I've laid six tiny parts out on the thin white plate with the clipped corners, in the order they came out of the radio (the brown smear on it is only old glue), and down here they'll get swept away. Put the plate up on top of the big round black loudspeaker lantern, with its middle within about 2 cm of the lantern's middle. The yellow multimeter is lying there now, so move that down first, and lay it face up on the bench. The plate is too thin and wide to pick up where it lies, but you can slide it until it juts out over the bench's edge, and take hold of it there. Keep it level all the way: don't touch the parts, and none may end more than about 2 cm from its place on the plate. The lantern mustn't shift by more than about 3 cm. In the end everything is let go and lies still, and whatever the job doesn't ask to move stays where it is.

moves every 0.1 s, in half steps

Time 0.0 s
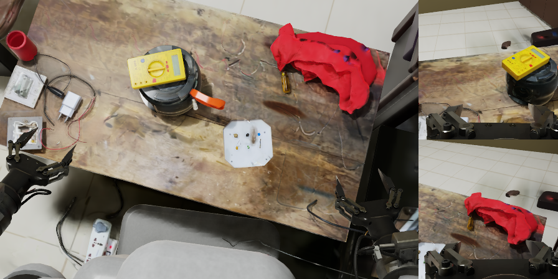C578 R573776289487556582599500516088e562725140 L417778308532558575592502460088e395731162

L508502509499506502500
L513506517499510502500
L528512535497520503500
L539516547494530504500e390502593
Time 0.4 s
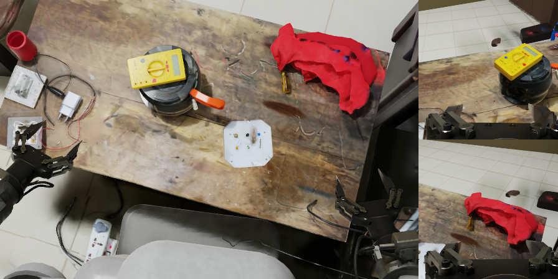C578 R573776289487556582599500516088e562725140 L421780313539560570587503450088e387732170

L544514557496534507500e378492615
L540520556495532509500
L526512534497520503500
L526510534497520503500e438476587
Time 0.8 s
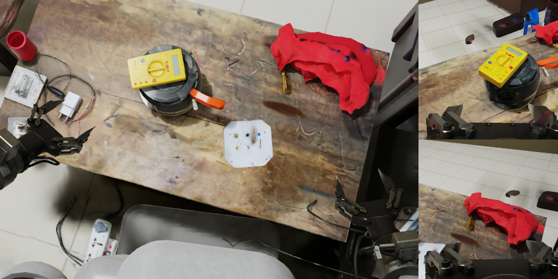C578 R573776289487556582599500516088e562725140 L429782322549563560575504434088e369731190

L537516547494528504500e422462621
L521512537496520505500
L524514536496520505500
L540516543494528504500
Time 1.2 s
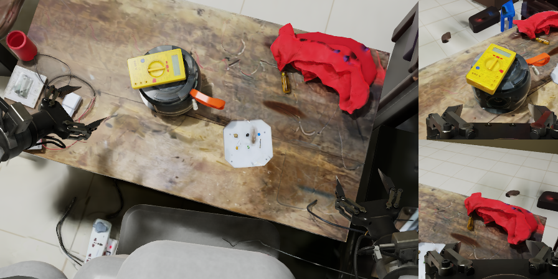C578 R573776289487556582599500516088e562725140 L436785330557567548562503422088e358725210

L523508538499520504500e462452597
L521510539498520506500e470448600
L534522543494528506500
L521508539498520506500
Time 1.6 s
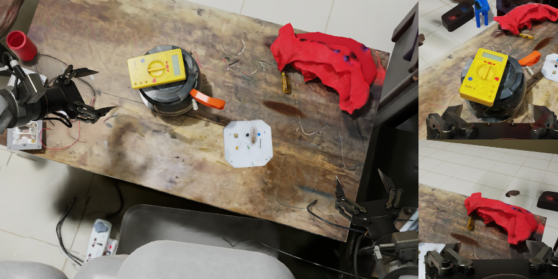C578 R573776289487556582599500516088e562725140 L442788338562570536548503412088e354720232

L522508541499518504500
L533512541496524505500
L527506543497518503500
L521502537497514501500
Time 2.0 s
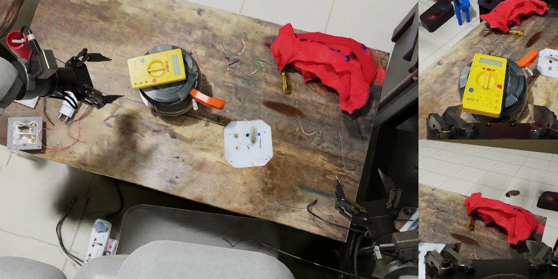C578 R573776289487556582599500516088e562725140 L447790344564573525535502406088e358727245

L519506532497514501500e522514554
L518506527499514502500e519508549
L514506522499510502500
L513504517499508502500
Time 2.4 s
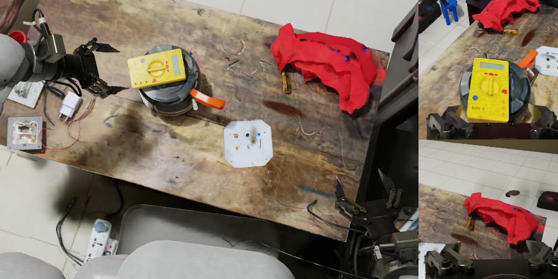C578 R573776289487556582599500516088e562725140 L450791349565574519526501404088e362730254

L510502514499506502500
L509500511500506500500
L507502511500506500500
L507504511497506501500
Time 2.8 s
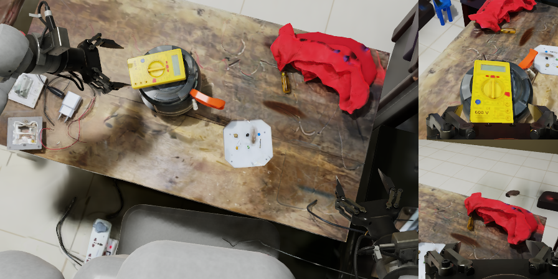C578 R573776289487556582599500516088e562725140 L452792351565574515522501402088e364731258

L509504511
L508502509500504500500
L504502501
hold
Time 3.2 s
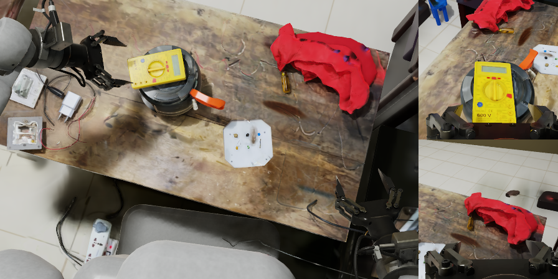C578 R573776289487556582599500516088e562725140 L452792352565574513520500402088e366732260

hold
hold
L508508503
L514516503
L528536505
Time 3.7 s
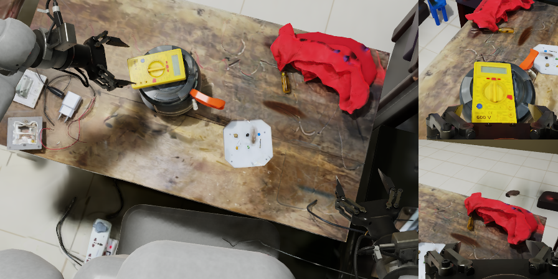C578 R573776289487556582599500516088e562725140 L455795353565574513520500402088e367733261

L535550508
L527536503
L520528503
L521530507
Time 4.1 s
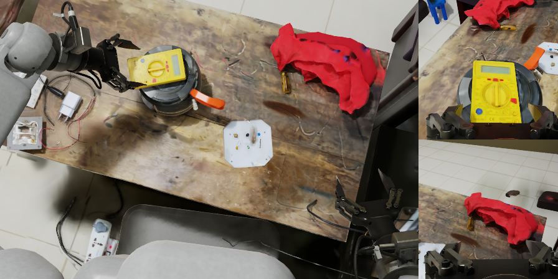C578 R573776289487556582599500516088e562725140 L460802354565574513520500402088e371738263

L527534503
L514518503
L509514503
L511514506
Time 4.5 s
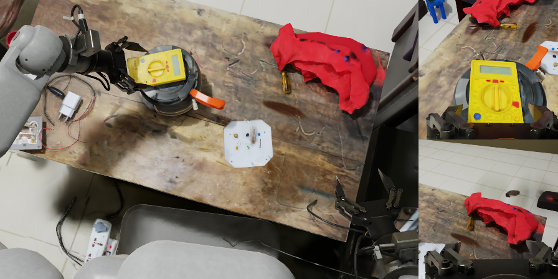C578 R573776289487556582599500516088e562725140 L463806354565574513520500402088e374740264

L514516503
L511512504
L507508504
L505506504
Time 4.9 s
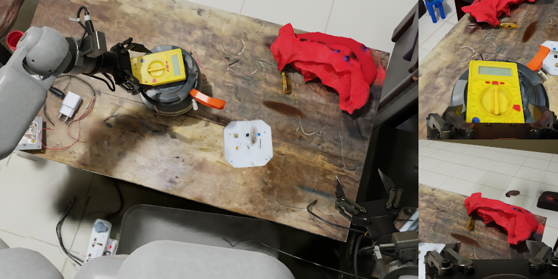C578 R573776289487556582599500516088e562725140 L465809355565574513520500402088e375742265

L507508504
L508510503
L508510503
L504506501500500500470
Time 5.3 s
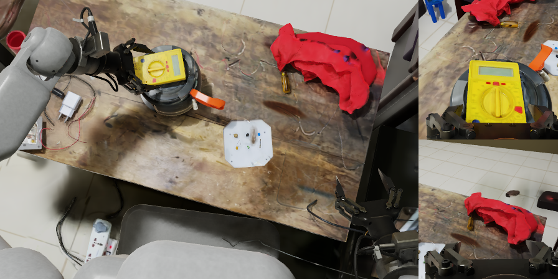C578 R573776289487556582599500516088e562725140 L467810355565574513520500402084e376742265

L502502501500500500470
L499500502502500501480
L499500502500500500485
L499500502500500500485
L500500500500500500485
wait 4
L500486500
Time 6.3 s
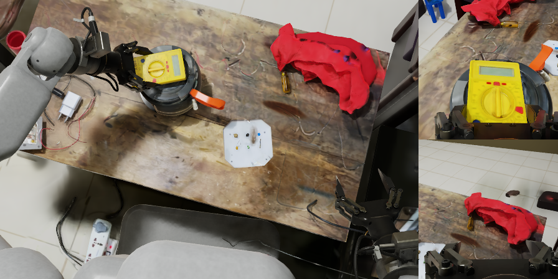C578 R573776289487556582599500516088e562725140 L467810355565575513520500402074e376742266

L500474500
L480458516
L457446532
L439464547
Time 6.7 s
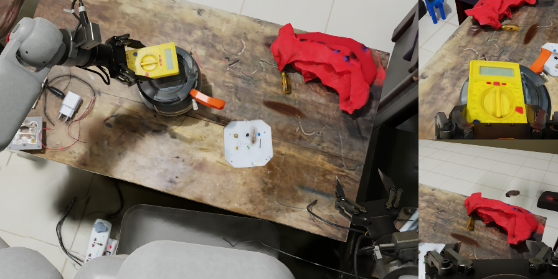C578 R573776289487556582599500516088e562725140 L462803358565575512519500402074e375739267

L437488548
L434502543
L459500528
L459502528
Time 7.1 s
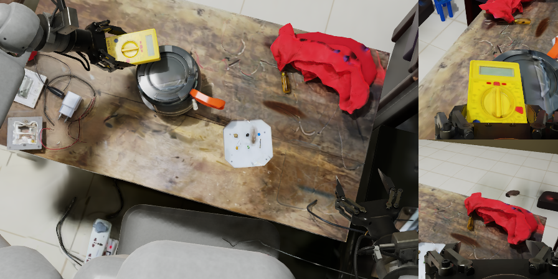C578 R573776289487556582599500516088e562725140 L451803365565575513519500402074e375737270

L450504534
L434504543
L461500529
L466516526
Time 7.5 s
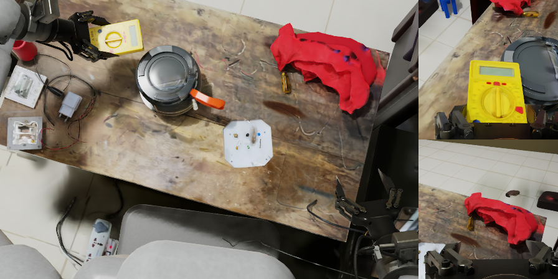C578 R573776289487556582599500516088e562725140 L442805372565575513519501402074e376735274

L461530529
L446538534
L459550526
L475562517
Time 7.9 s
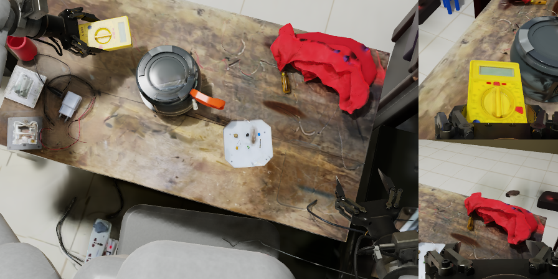C578 R573776289487556582599500516088e562725140 L434814377565574513519501402074e382736279

L484570509
L489540509
L492540506
L496546507
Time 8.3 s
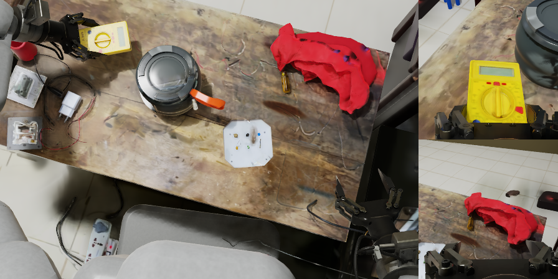C578 R573776289487556582599500516088e562725140 L432824378565574513519501402074e387738283

L500552500
L497540503
L497530503
L497524503
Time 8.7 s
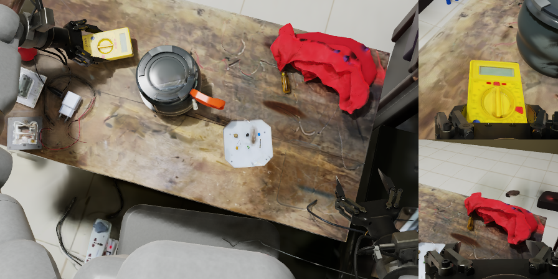C578 R573776289487556582599500516088e562725140 L431833378565575513519500402074e393739287

L499520504
L499516504
L499512502
L499510502
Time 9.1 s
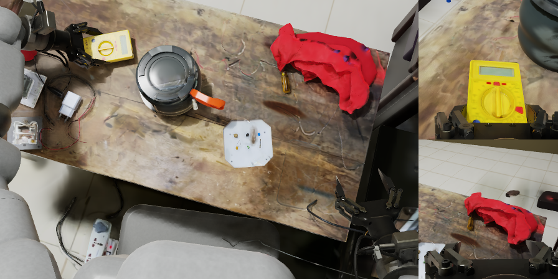C578 R573776289487556582599500516088e562725140 L431836378565575513519500402074e397739289

L501510503
L501510503
L499510502
L499504502
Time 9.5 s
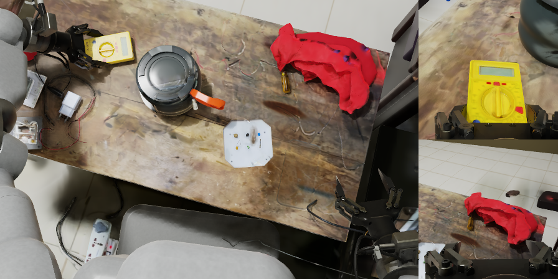C578 R573776289487556582599500516088e562725140 L431838378565575513519500402074e400739291

hold
hold
hold
R491508495502502507500 L501498503500500500514
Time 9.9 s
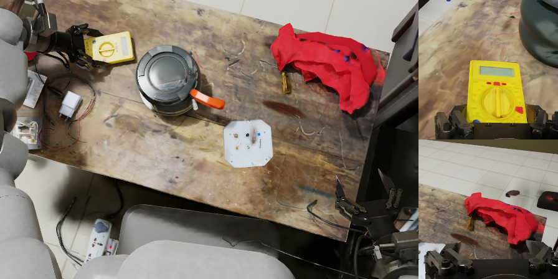C578 R573776289487555582599500516088e561725140 L431838378565575513519500402075e399739291

R484514490502504513500 L501498503500500500514
R469532479502508524493 L497486501500498500511
R459542471503510533493 L492476497497496501500
R460546469503510535490e470482483 L485454495497492503500
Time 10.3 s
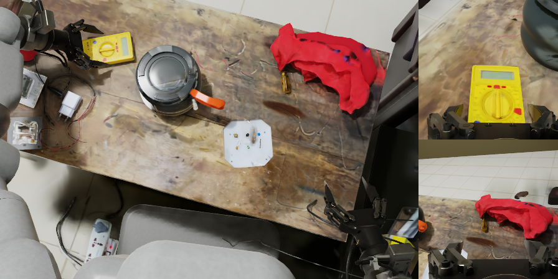C578 R566781286481549585598518511081e554725137 L430835378564575514523499403087e394739287

R467540474503510528493e486478487 L487434494494490504500
R474536476500508523500 L492436493496492505500
R474534478502508524494 L509440480496490505500
R470534477504508527495 L518442466494484506500
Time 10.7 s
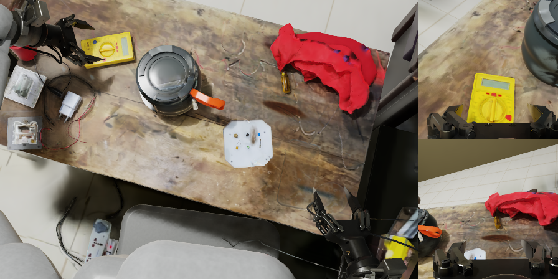C578 R560787282478543587593536506073e550723135 L428822376559579516533495406087e381738277

R472534478502508524500e506480494 L521446463492486506500
R474532478501508522494e521476494 L533452459492486506500
R470534477500506523494 L539460454491484508500
R470534477500506523500 L544462445491484508500
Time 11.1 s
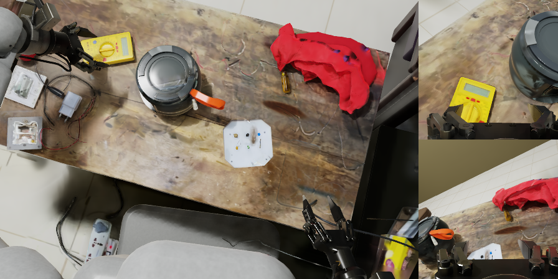C578 R554793278475537590586551502067e550720135 L434814367552583518546490412087e373736268

R482524485501504515500e515492499 L531472464496492505500
R483520488501506515495e523490500 L531474466496492505500
R475528481502506520495 L531470458491482508500
R470534477502506524500 L545462448491482508500e430300550
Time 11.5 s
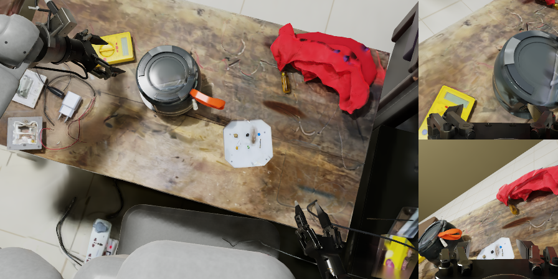C578 R549797275474532591578562500062e551720135 L443807362550584520553488416087e368728267

R484524486501506515500e514500503 L509482455489486513500e450324546
R483522488501506515495e520498503 L508490439484480516500e473332548
R471528479501506522495 L518488436486476516500e496348549
R468534476502506524500 L535480436487478514500e513370549
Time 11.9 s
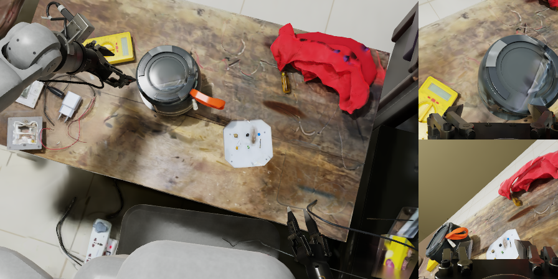C578 R545802272475526593569572498057e552721135 L449803353541589519566485426087e363701276

R483520488502504513500e513506505 L521486458492490510500e514416532
R485522488502506513494e519506506 L528490467495492509500
R474526483503506522494 L541492466490482509500
R467536478502506524500 L566488451489484509500e536468544
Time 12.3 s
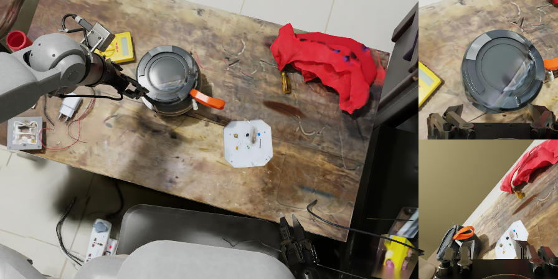C578 R540806269475521595558581498052e553724136 L456801345533593517575485436087e367690283

R471534479503508522494 L562492460490484509500
R471532479502508524495e505520510 L564498461490484509500
R471532479502508524500e515520512 L565500463491482508500
R479522487500502513500 L546498478495490502500e542474538
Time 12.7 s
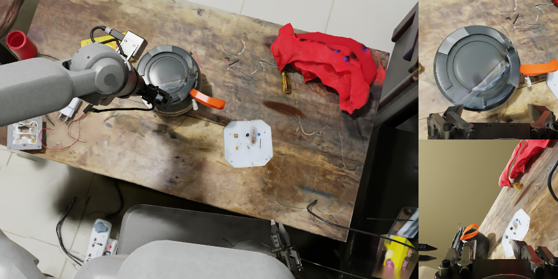C578 R535811265478515596545589497047e552728138 L468801337525596514584486448087e376688292

R479524487499502515495 L544500477494490504500e549468542
R475524485504506520495 L547502474490484509500
R469534481502508524500e497530516 L565504465489484509500
R481524487501504515500e517518512 L542502483496490505500
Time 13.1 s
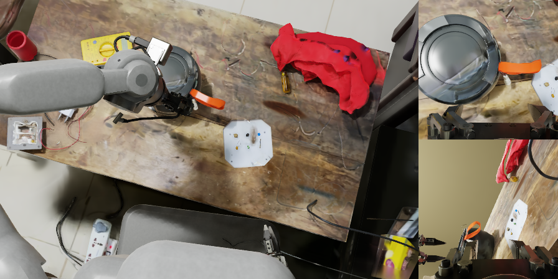C578 R530816262480510598532595497042e550732140 L478801331519598510590487458087e388684301

R477522486502502513494 L542508487496488505500
R474526483504506520494 L554516478491480508500
R467534478502508526500 L569516473489482507500
R471534479502508524494e499532521 L563522482491482508500
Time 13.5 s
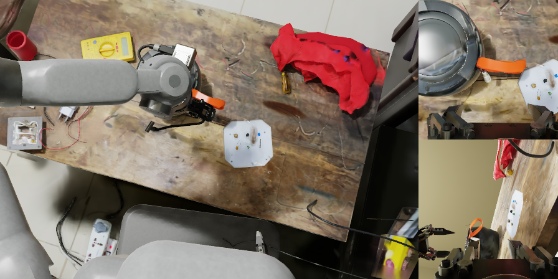C578 R526820259484504599517599498036e547737143 L488804326512599506595490471087e400688308

R470532481503506522495e507532523 L564530486491482508500
R467534480501504522500 L566532487491484508500e559582518
R479524487499504515500 L542522493494490504500e524584504
R484516490501502509500e510516514 L548528489494486500500
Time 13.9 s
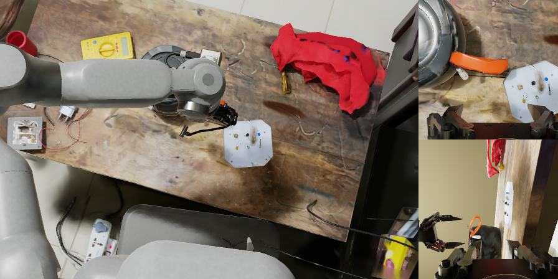C578 R521825256487501599504600499032e546742146 L499810323507600501598494481087e411700311

R492512493501504509500e518518517 L554536495492482504500
R484514492501502509500 L563540490490484505500e564584499
R487508494502500507500 L539528498494488504500e534584488
R496506499 L539526492493488502500
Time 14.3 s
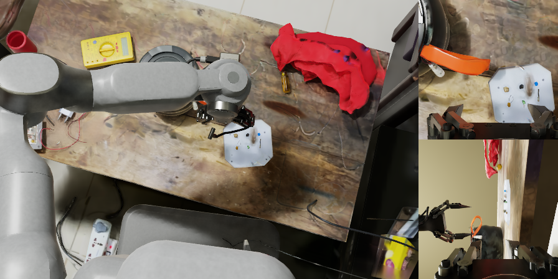C578 R519827255489499599499600501032e548745149 L508817321503600496600497491087e421713311

Re523504508 L537524498495488502500
Re529504508 L535522497495490502500e537558485
R496500499 L526520498496492505500e527562482
L528518493496492501500
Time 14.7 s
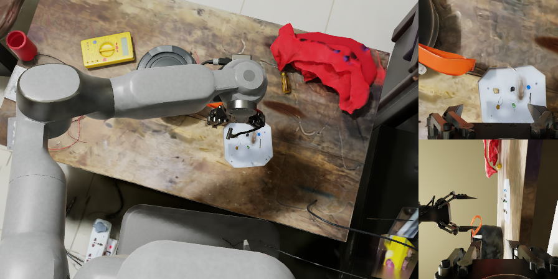C578 R519827255488499599498600501032e551745150 L514821320500600494600499497087e428722309

L522512497497494501500
L509508503
Re525502508 L508506501498496499500e506530487
Re526502509 L509506499e505534485
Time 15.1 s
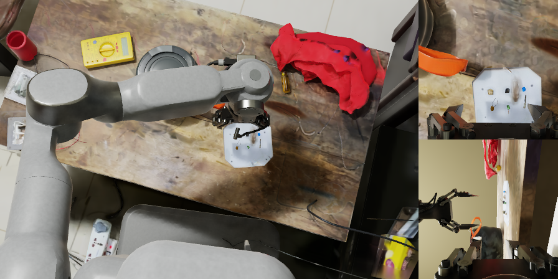C578 R519827254489499599498600501032e552746150 L516822321500600493600500500087e431725308

R496498501 L515508494496496499500
L513508498497496501500
L511508499
L507506498499496502500
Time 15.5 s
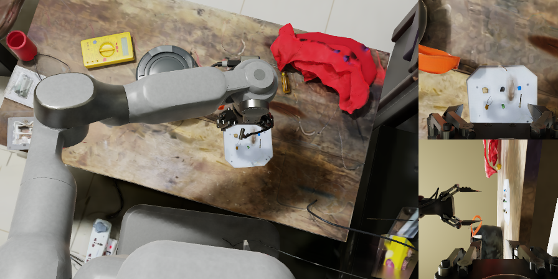C578 R519827254488499599498600501032e553746151 L518824320500600492600501502087e433728307

Re517502506 L504504499e504514493
Re515502505 L502502501e500512494
hold
hold
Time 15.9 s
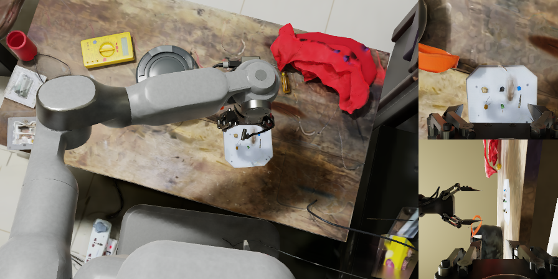C578 R519827254488499599499600501032e555746151 L518824320499600491600501503087e433729306

hold
hold
L502504505504500499500
L504508512511500499500
L509516518522500499487
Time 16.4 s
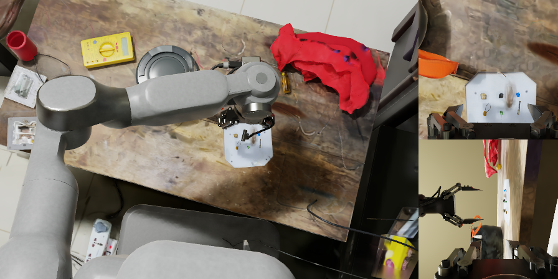C578 R519827254488499599498600501032e555746151 L519825323499600498600501503085e434729306

L509522522529502502487
L511524518529502502480
L512524521530502500487
L509526522532502500482
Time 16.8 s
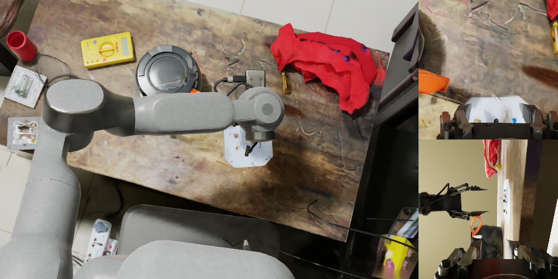C578 R519827254488499599498600501032e555746151 L521829330499598522600500503063e436731305

L510528520531502502488
L509532511523502501488
L506534506515500501493
L499528508508500501500
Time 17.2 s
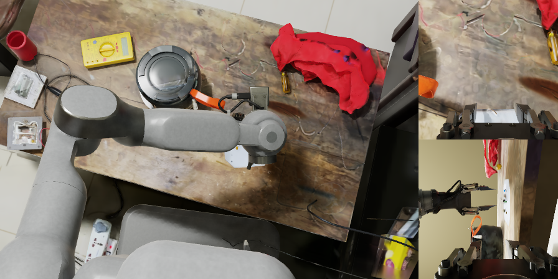C578 R519827254488499599498600501032e555746151 L523835333499593536600500502049e439733304

L499522502
L497520501
L500518500
L500514500
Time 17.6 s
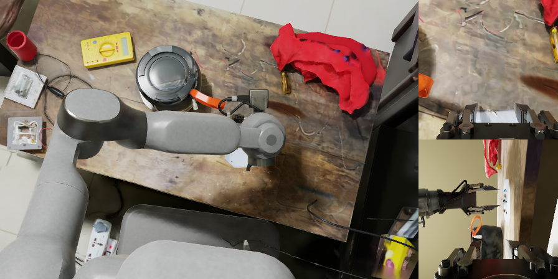C578 R519827254488499599498600501032e555746151 L523838333499593537600500502049e440735303

L500510500
L500508500
L500508500
L500510500
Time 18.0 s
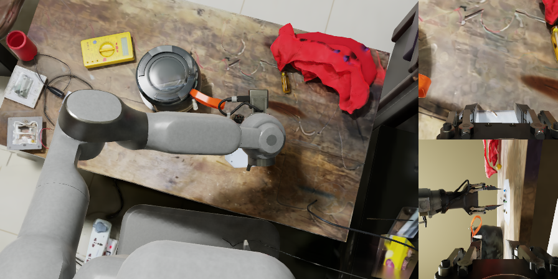C578 R519827254488499599498600501032e555746151 L523840333499593537600500503049e440735302

L499510497
L499510497
L499508497
L497508497
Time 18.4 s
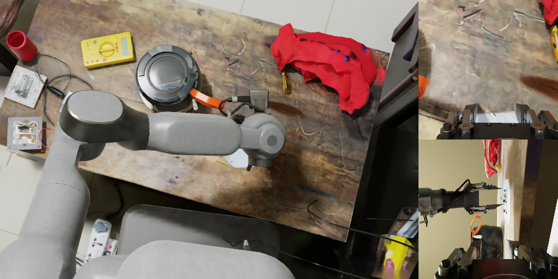C578 R519827254488499599498600501032e555746151 L523840334499593537600500502049e441736302

L497508497
L497508497
L497508497
L495508496
L495508496
L495508496
L495508496
L495508496
L495508496
L495508496
L495508496
L496506492
L496504488
L494504479
L495502473
L495502465
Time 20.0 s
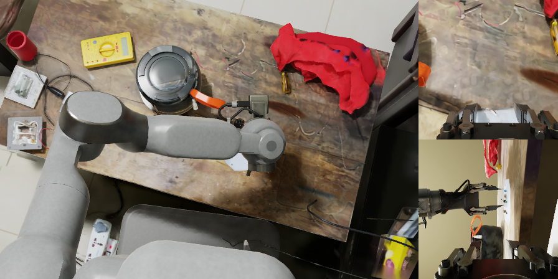C578 R519827254488499599498600501032e555746151 L523840331499593537600500502049e440736302

L495504458
L497504453e492520487
L497502448e492522487
L499502442
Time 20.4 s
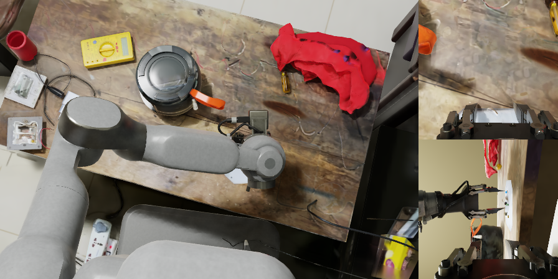C578 R519827254488499599498600501032e555746151 L523840321499593537600500502049e439739300

L498502444
L495504447
L497504448
L495502446
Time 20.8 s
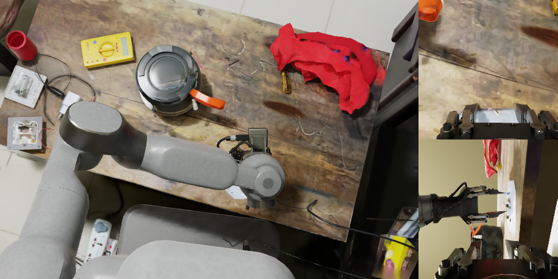C578 R519827254488499599498600501032e555746151 L522840312499593537600500503049e439741299

L497502442
L499504442
L500504445
L498502451
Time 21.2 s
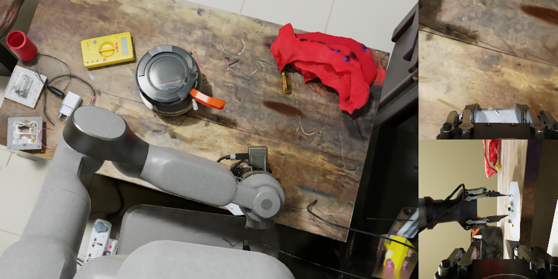C578 R519827254488499599498600501032e555746151 L522840302499593537600500503049e440743297

L498502457
L497502472
L498502480
L498494493
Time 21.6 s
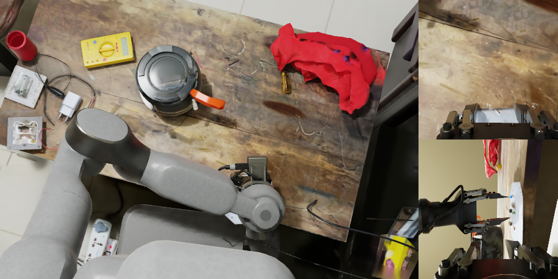C578 R519827254488499599498600501032e555746151 L522840297499593537600500502049e441744297

L499488502
L499466504
L497446501e502468524
L498436487488500498510e490460530
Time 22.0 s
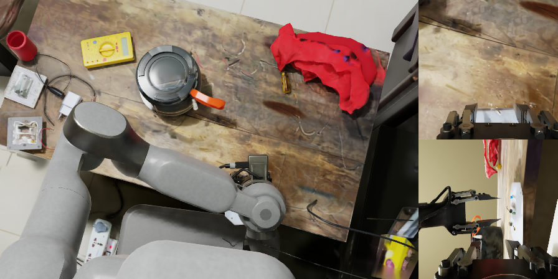C578 R519827254488499599498600501032e555746151 L521833296498594534600501502050e440740299

L497434478473500497510
L493432477467500497519
L494432475467498497514e470458526
L493432472465498498521e476452528
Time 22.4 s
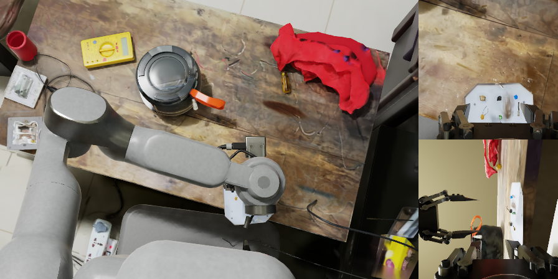C578 R519827254488499599498600501032e555746151 L519820288498600509600501502071e434734304

L495432477467500497514
L496450486478500497514
L497466490484500499507
L498482495492500499500e495482509
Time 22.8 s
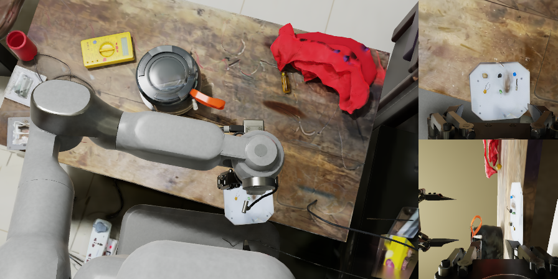C578 R519827254488499599498600501032e555746151 L518811284500600493600500502087e430730306

L501494504e499482508
L497500503
hold
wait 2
R502512507 L486498504503502499500
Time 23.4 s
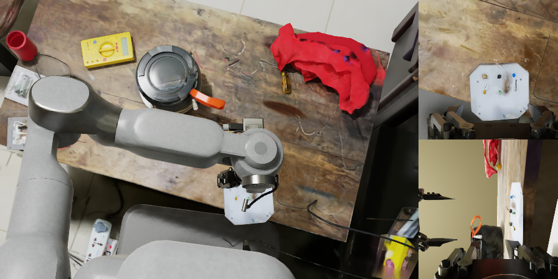C578 R519827255488499599498600501032e555747152 L518810284500600493600500502087e429728307

R502524513 L476496509505506498500
R502536518498500499493 L454492516510512497500
R502544518498500499493 L438490519513516494500
R502538513498500499495 L445490513511514493500e439458506
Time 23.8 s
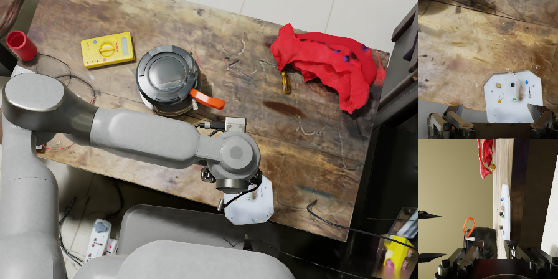C578 R520833259488499599499600501026e553751156 L509809288503600500600497494087e418724307

R500528513 L444490510510516495500e439452505
R498524512 L437486518515518494500
R499522515 L430486520515518494500
R499514508e509514518 L458492507508512496500
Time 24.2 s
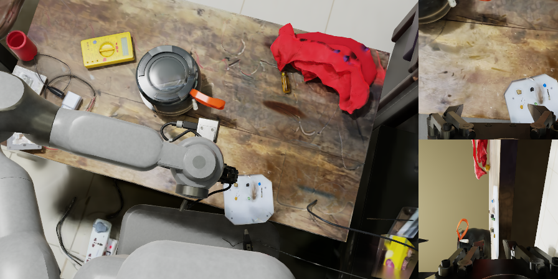C578 R520837261488500599499600500026e552755159 L498807291508599508598494483087e405716306

R497508508e512510515 L457492508508512496500
R494506511 L444490517513518494500e430448482
R497508516 L428488518515518494500e415442471
R499508510 L455492508510510497500
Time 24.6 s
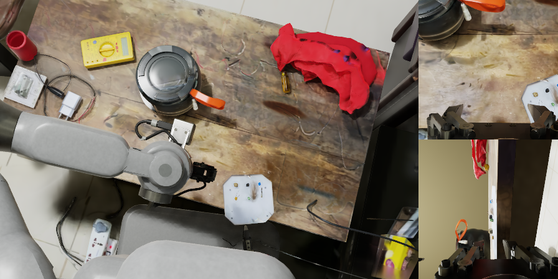C578 R519838264488499599499600501026e554756162 L486805295513598516595492471087e390707300

R497506508500500500493 L456492506508510496500
R497504509500500500493 L444488517511516493500
R496502511500500500495 L426488517513516494500
R496502507e512504508 L455494508508510496500
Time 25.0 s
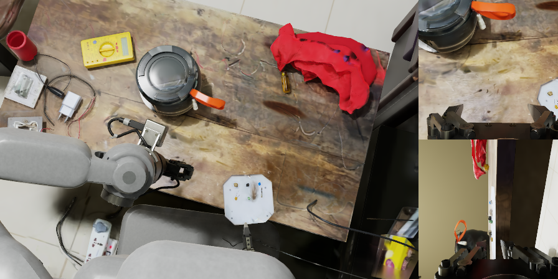C578 R519839266489499599499600501019e554757163 L476803298520596522591490461087e375701290

R496502507497500501495e512504508 L456494506507510498500
R495500509500500500495 L445488517513516494500
R496500511 L428488518513516494500
R497502508 L453494507507508498500
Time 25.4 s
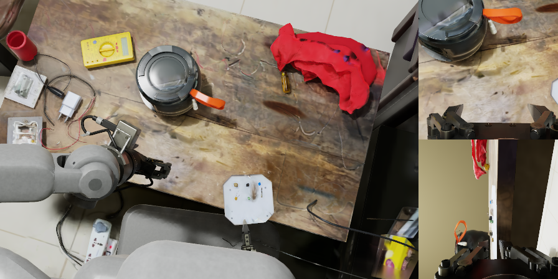C578 R519838268489499599499600501014e555758164 L465801302526593527586490451087e362696274

R499502502498500499485 L454494510507508498500e454490425
R499504497497500501485 L444490515513516494500e444482392
R499502497499500502493e511500506 L426490519513514494500
R499502496e513502506 L453496507505508498500
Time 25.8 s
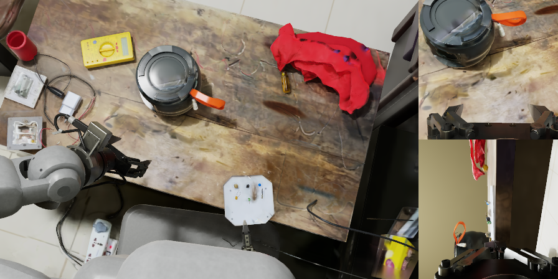C578 R519839268489500599499600500000e555758165 L455799304533589531580491441087e352692255

L451496513508508496500
L441490518513516494500
L418494523514512496500
L451496515509506499500
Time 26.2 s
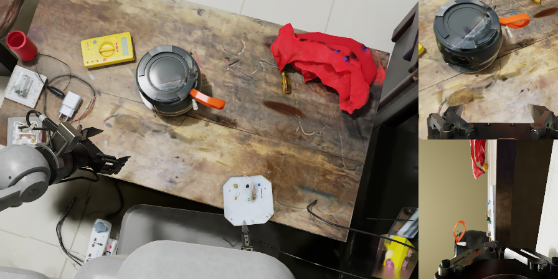C578 R519839268489500599499600500000e556758165 L446796307540585534573493433087e349688239

L451496515507506498500
L443490518513516494500
L423492528515512494500
L447496518507506498500
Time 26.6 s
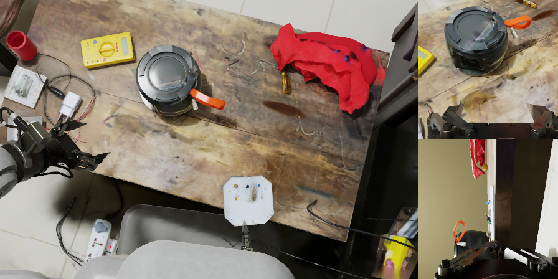C578 R519839268489500599499600500000e556758165 L434795310547581537567495426087e348686225

L457496515507506498500
Re511502506 L461492514510510497500
Re511502506 L453498513507506498500e503484486
L464498511505504498500e502484494
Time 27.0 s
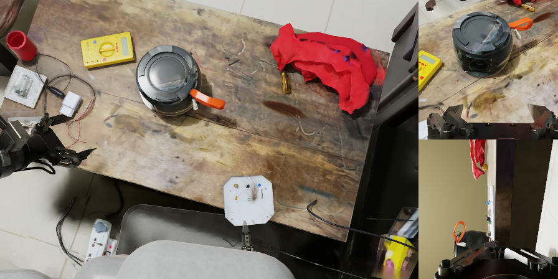C578 R519839268489500599499600500000e557758166 L428793313551577538562497421087e348684221

L470500509504504499500
L477500507504504499500
L485500506
L486500504
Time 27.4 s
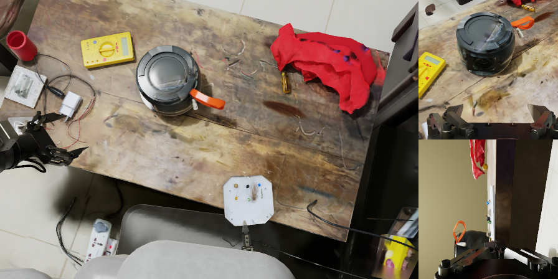C578 R519839268489500599499600500000e557758166 L424793314553576538560499420087e348683220

L486498504502502501500
L485498507504504499500
L485498507
L484500505502502501500
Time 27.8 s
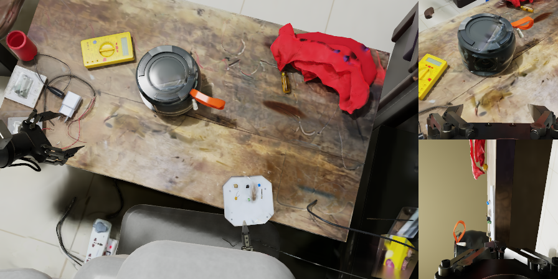C578 R519839268489500599499600500000e557758166 L422792314554575538558500419087e349683219

L490500503
L493500502
hold
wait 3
R500494500
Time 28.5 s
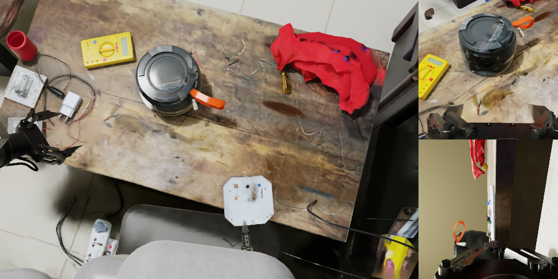C578 R519839268489500599499600500000e558758165 L421792315554575539558500418087e349683219

R500486500
R497468501
R497454503500498500500
R495434515500494500500
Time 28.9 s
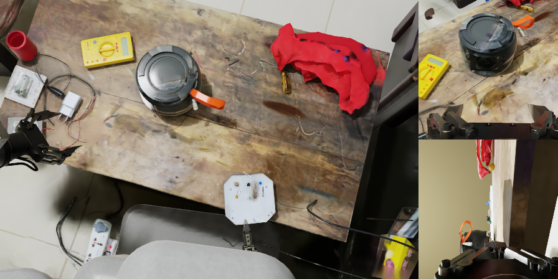C578 R519832269488500599500600500000e562754163 L421792315554575539558500418087e349683219

R495422526500490500500
R491404537501488503500
R488394542501488503500e555454483
R474400557503488503500e540470495
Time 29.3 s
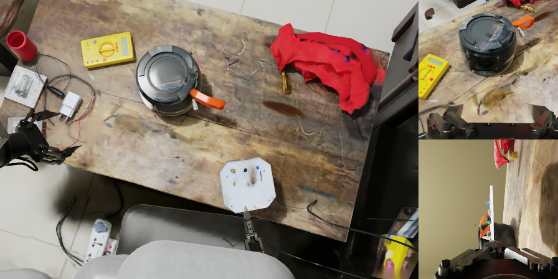C578 R517815276479501598500600499000e574746161 L421792315554575539558500418087e349683219

R467414571503488503500
R464440574504490501500
R460462567504492501500
R458476560501494503500
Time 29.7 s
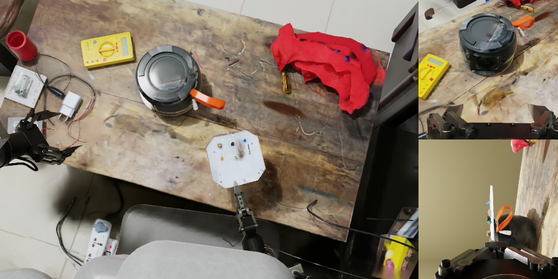C578 R510805290473500596500600500000e577748165 L421792315554575539558500418087e349683219

R472484537e485518507
R471488536502496501500e480522510
R466498550498496499500
R461494563500496500500
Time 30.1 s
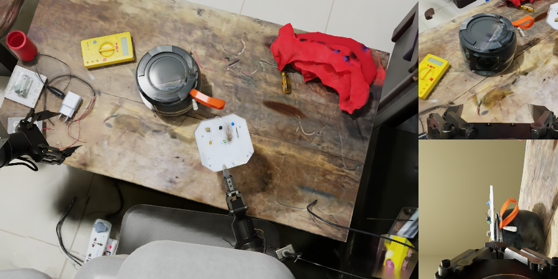C578 R504804299470500595500600499000e574753169 L421792315554575539558500418087e349683219

R472494537
R472498537502496501500
R462504548500494500500
R456496561
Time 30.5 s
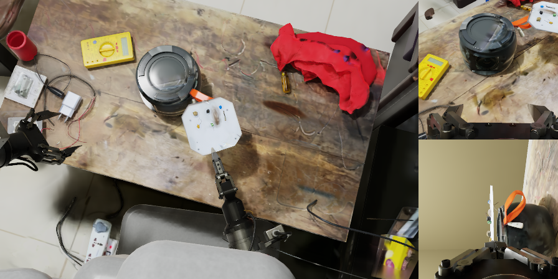C578 R497803309467500594499600500000e570759175 L421792315554575539558500418087e349683219

R473498535e475522517
R471498535499496502500
R466504550498494499500
R460496562
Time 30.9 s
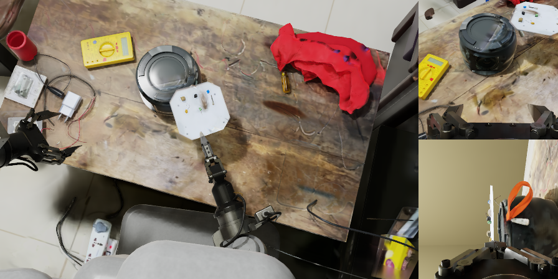C578 R491803318465500594499600500000e566764182 L421792315554575539558500418087e349683219

R472498537
R471500535500496500500
R462504548498494499500
R458496560500494500500
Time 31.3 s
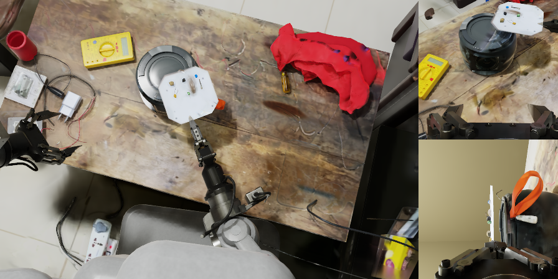C578 R484803328462500593499600500000e562769189 L421792315554575539558500418087e349683219

R461500552
R469506542
R471508535499498502500
R482508521
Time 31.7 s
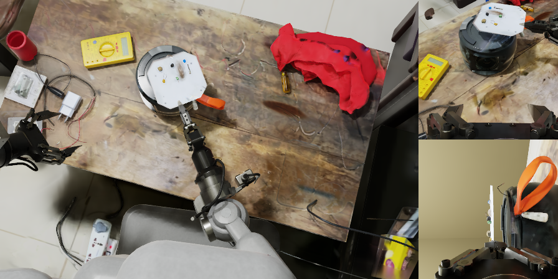C578 R478803336461499592499600500000e557772197 L421792315554575539558500418087e349683219

R485506518e503506528
R486508516e506504532
R486504516
R491506514
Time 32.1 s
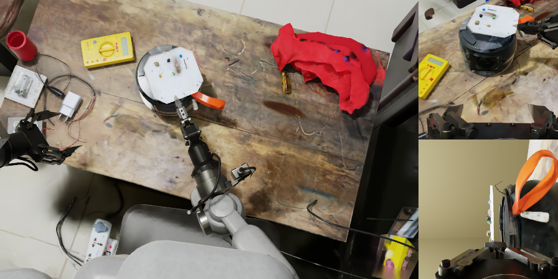C578 R476805339461500592499600500000e557773202 L421792315554575539558500418087e349683219

R490504511
R490504509
R491504508e509500524
R490504509e514500528
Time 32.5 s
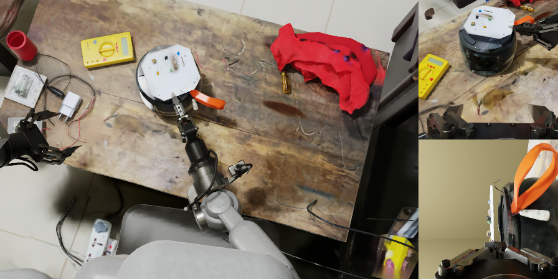C578 R474805341461500592498600500000e557774205 L421792315554575539558500418087e349683219

R493502508
R494502504
hold
hold
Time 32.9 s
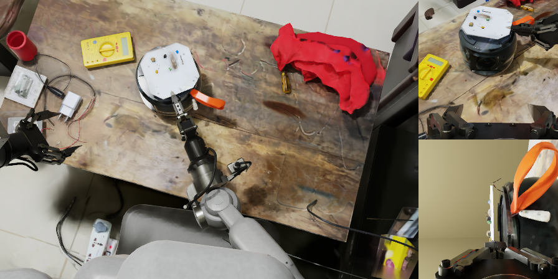C578 R474806342460500592499600500000e557774208 L421792315554575539558500418087e349683219

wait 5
R500504500
R498506499
R497510501
R496510501e507500517
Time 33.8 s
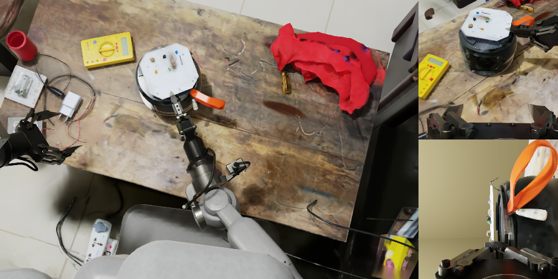C578 R473807342461500592498600500000e557774208 L421792315554575539558500418087e349683219

R497510501e512498519
R497508501
R500508500
R500506500
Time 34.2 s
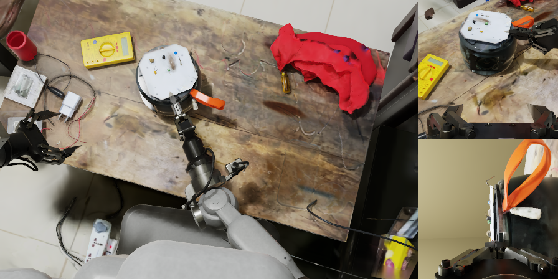C578 R473808342460500592499600500000e558774210 L421792315554575539558500418087e349683219

hold
hold
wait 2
R501500498497500497500
R501500498495500496500
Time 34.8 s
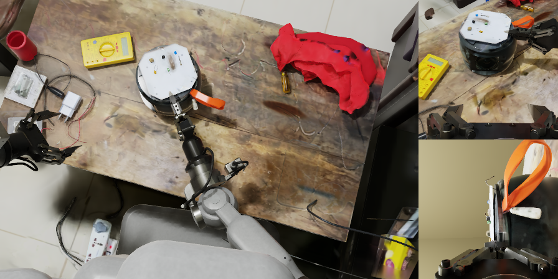C578 R472808343461501592500600499000e558774211 L421792315554575539558500418087e349683219

R501498498494498498514
R501498498492500497509
R501496498484500492507
R499494497478500490500e536490512
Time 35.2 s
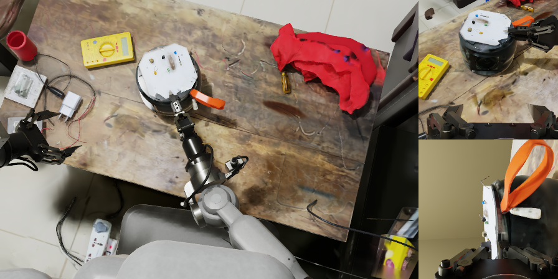C578 R473810342461512591504599489009e561773211 L421792315554575539558500418087e349683219

R499490496474500489500e536490519
R499490497471498486500
R499486496472498488506
R502486494474500489506
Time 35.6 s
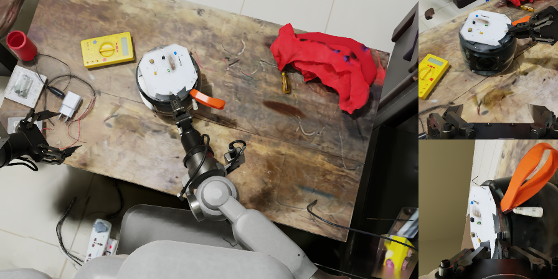C578 R473810342463535586513594467012e566771215 L421792315554575539558500418087e349683219

R504486489480500491509
R505486485487500494506
R510482476495500496512
R512476470498500499509
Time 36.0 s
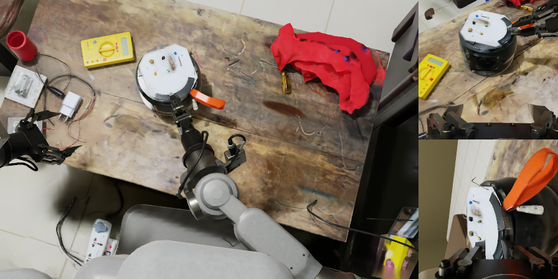C578 R475807338464543583516590460024e569770216 L421792315554575539558500418087e349683219

R515482463498500499512
R516482461500500500508
R517482455500500500519
R517482455500500500516e518490453
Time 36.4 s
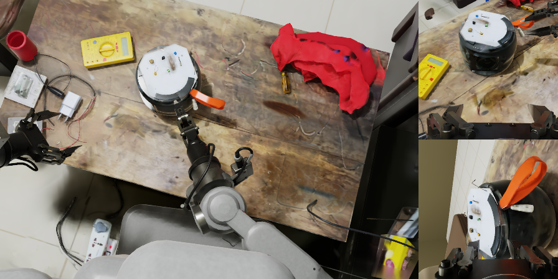C578 R478803331465543583517590460042e574768210 L421792315554575539558500418087e349683219

R514482460500498500510e511490455
R515486467
R515488475
R510492484
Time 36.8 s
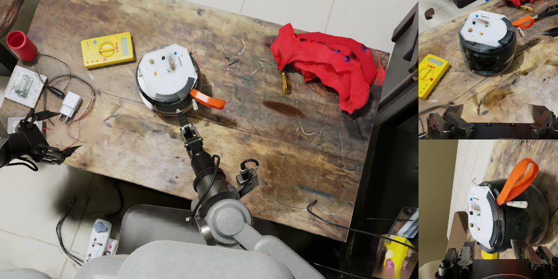C578 R480801325464543583517590460048e576766204 L421792315554575539558500418087e349683219

R508494488498502499507
R509494486498502499507
R509492486500500500505
R509494486e500496477
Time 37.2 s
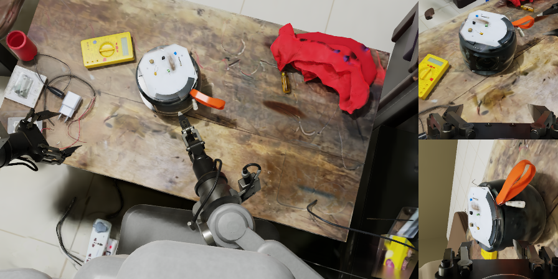C578 R481800322464543583517590460054e577766202 L421792315554575539558500418087e349683219

R508494488e498498476
R506494487
R505494491
R506498496
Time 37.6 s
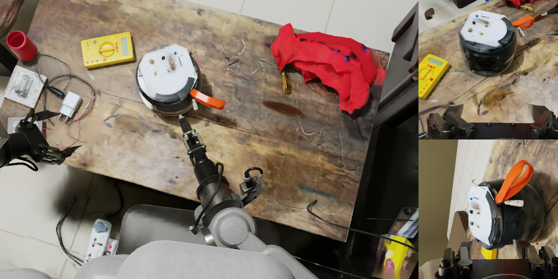C578 R481799321464543583517590460054e577765199 L421792315554575539558500418087e349683219

R504498499
R504498499
R504498499
R504500499
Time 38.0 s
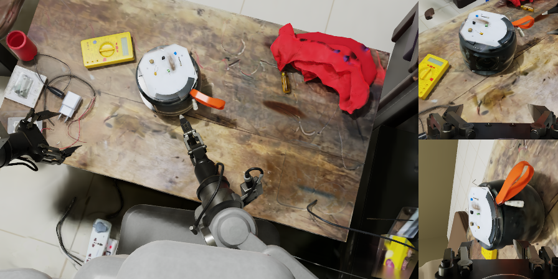C578 R482799321464543583517590460054e577765199 L421792315554575539558500418087e349683219

hold
hold
hold
hold
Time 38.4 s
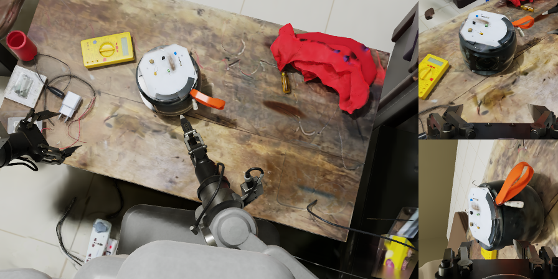C578 R482799321464543583517590460054e577765199 L421792315554575539558500418087e349683219

hold
hold
hold
hold
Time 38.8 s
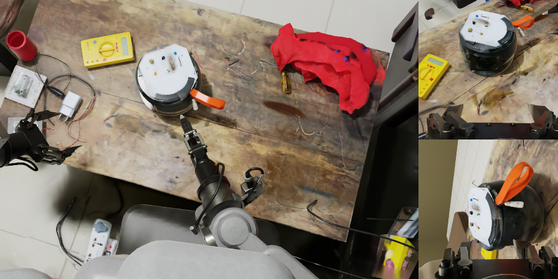C578 R482799321464543583517590460054e577765199 L421792315554575539558500418087e349683219

hold
hold
hold
hold
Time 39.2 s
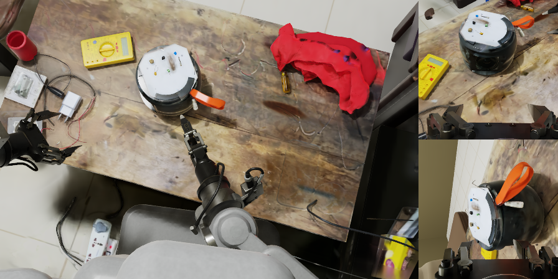C578 R482799321464543583517590460054e577765199 L421792315554575539558500418087e349683219

done
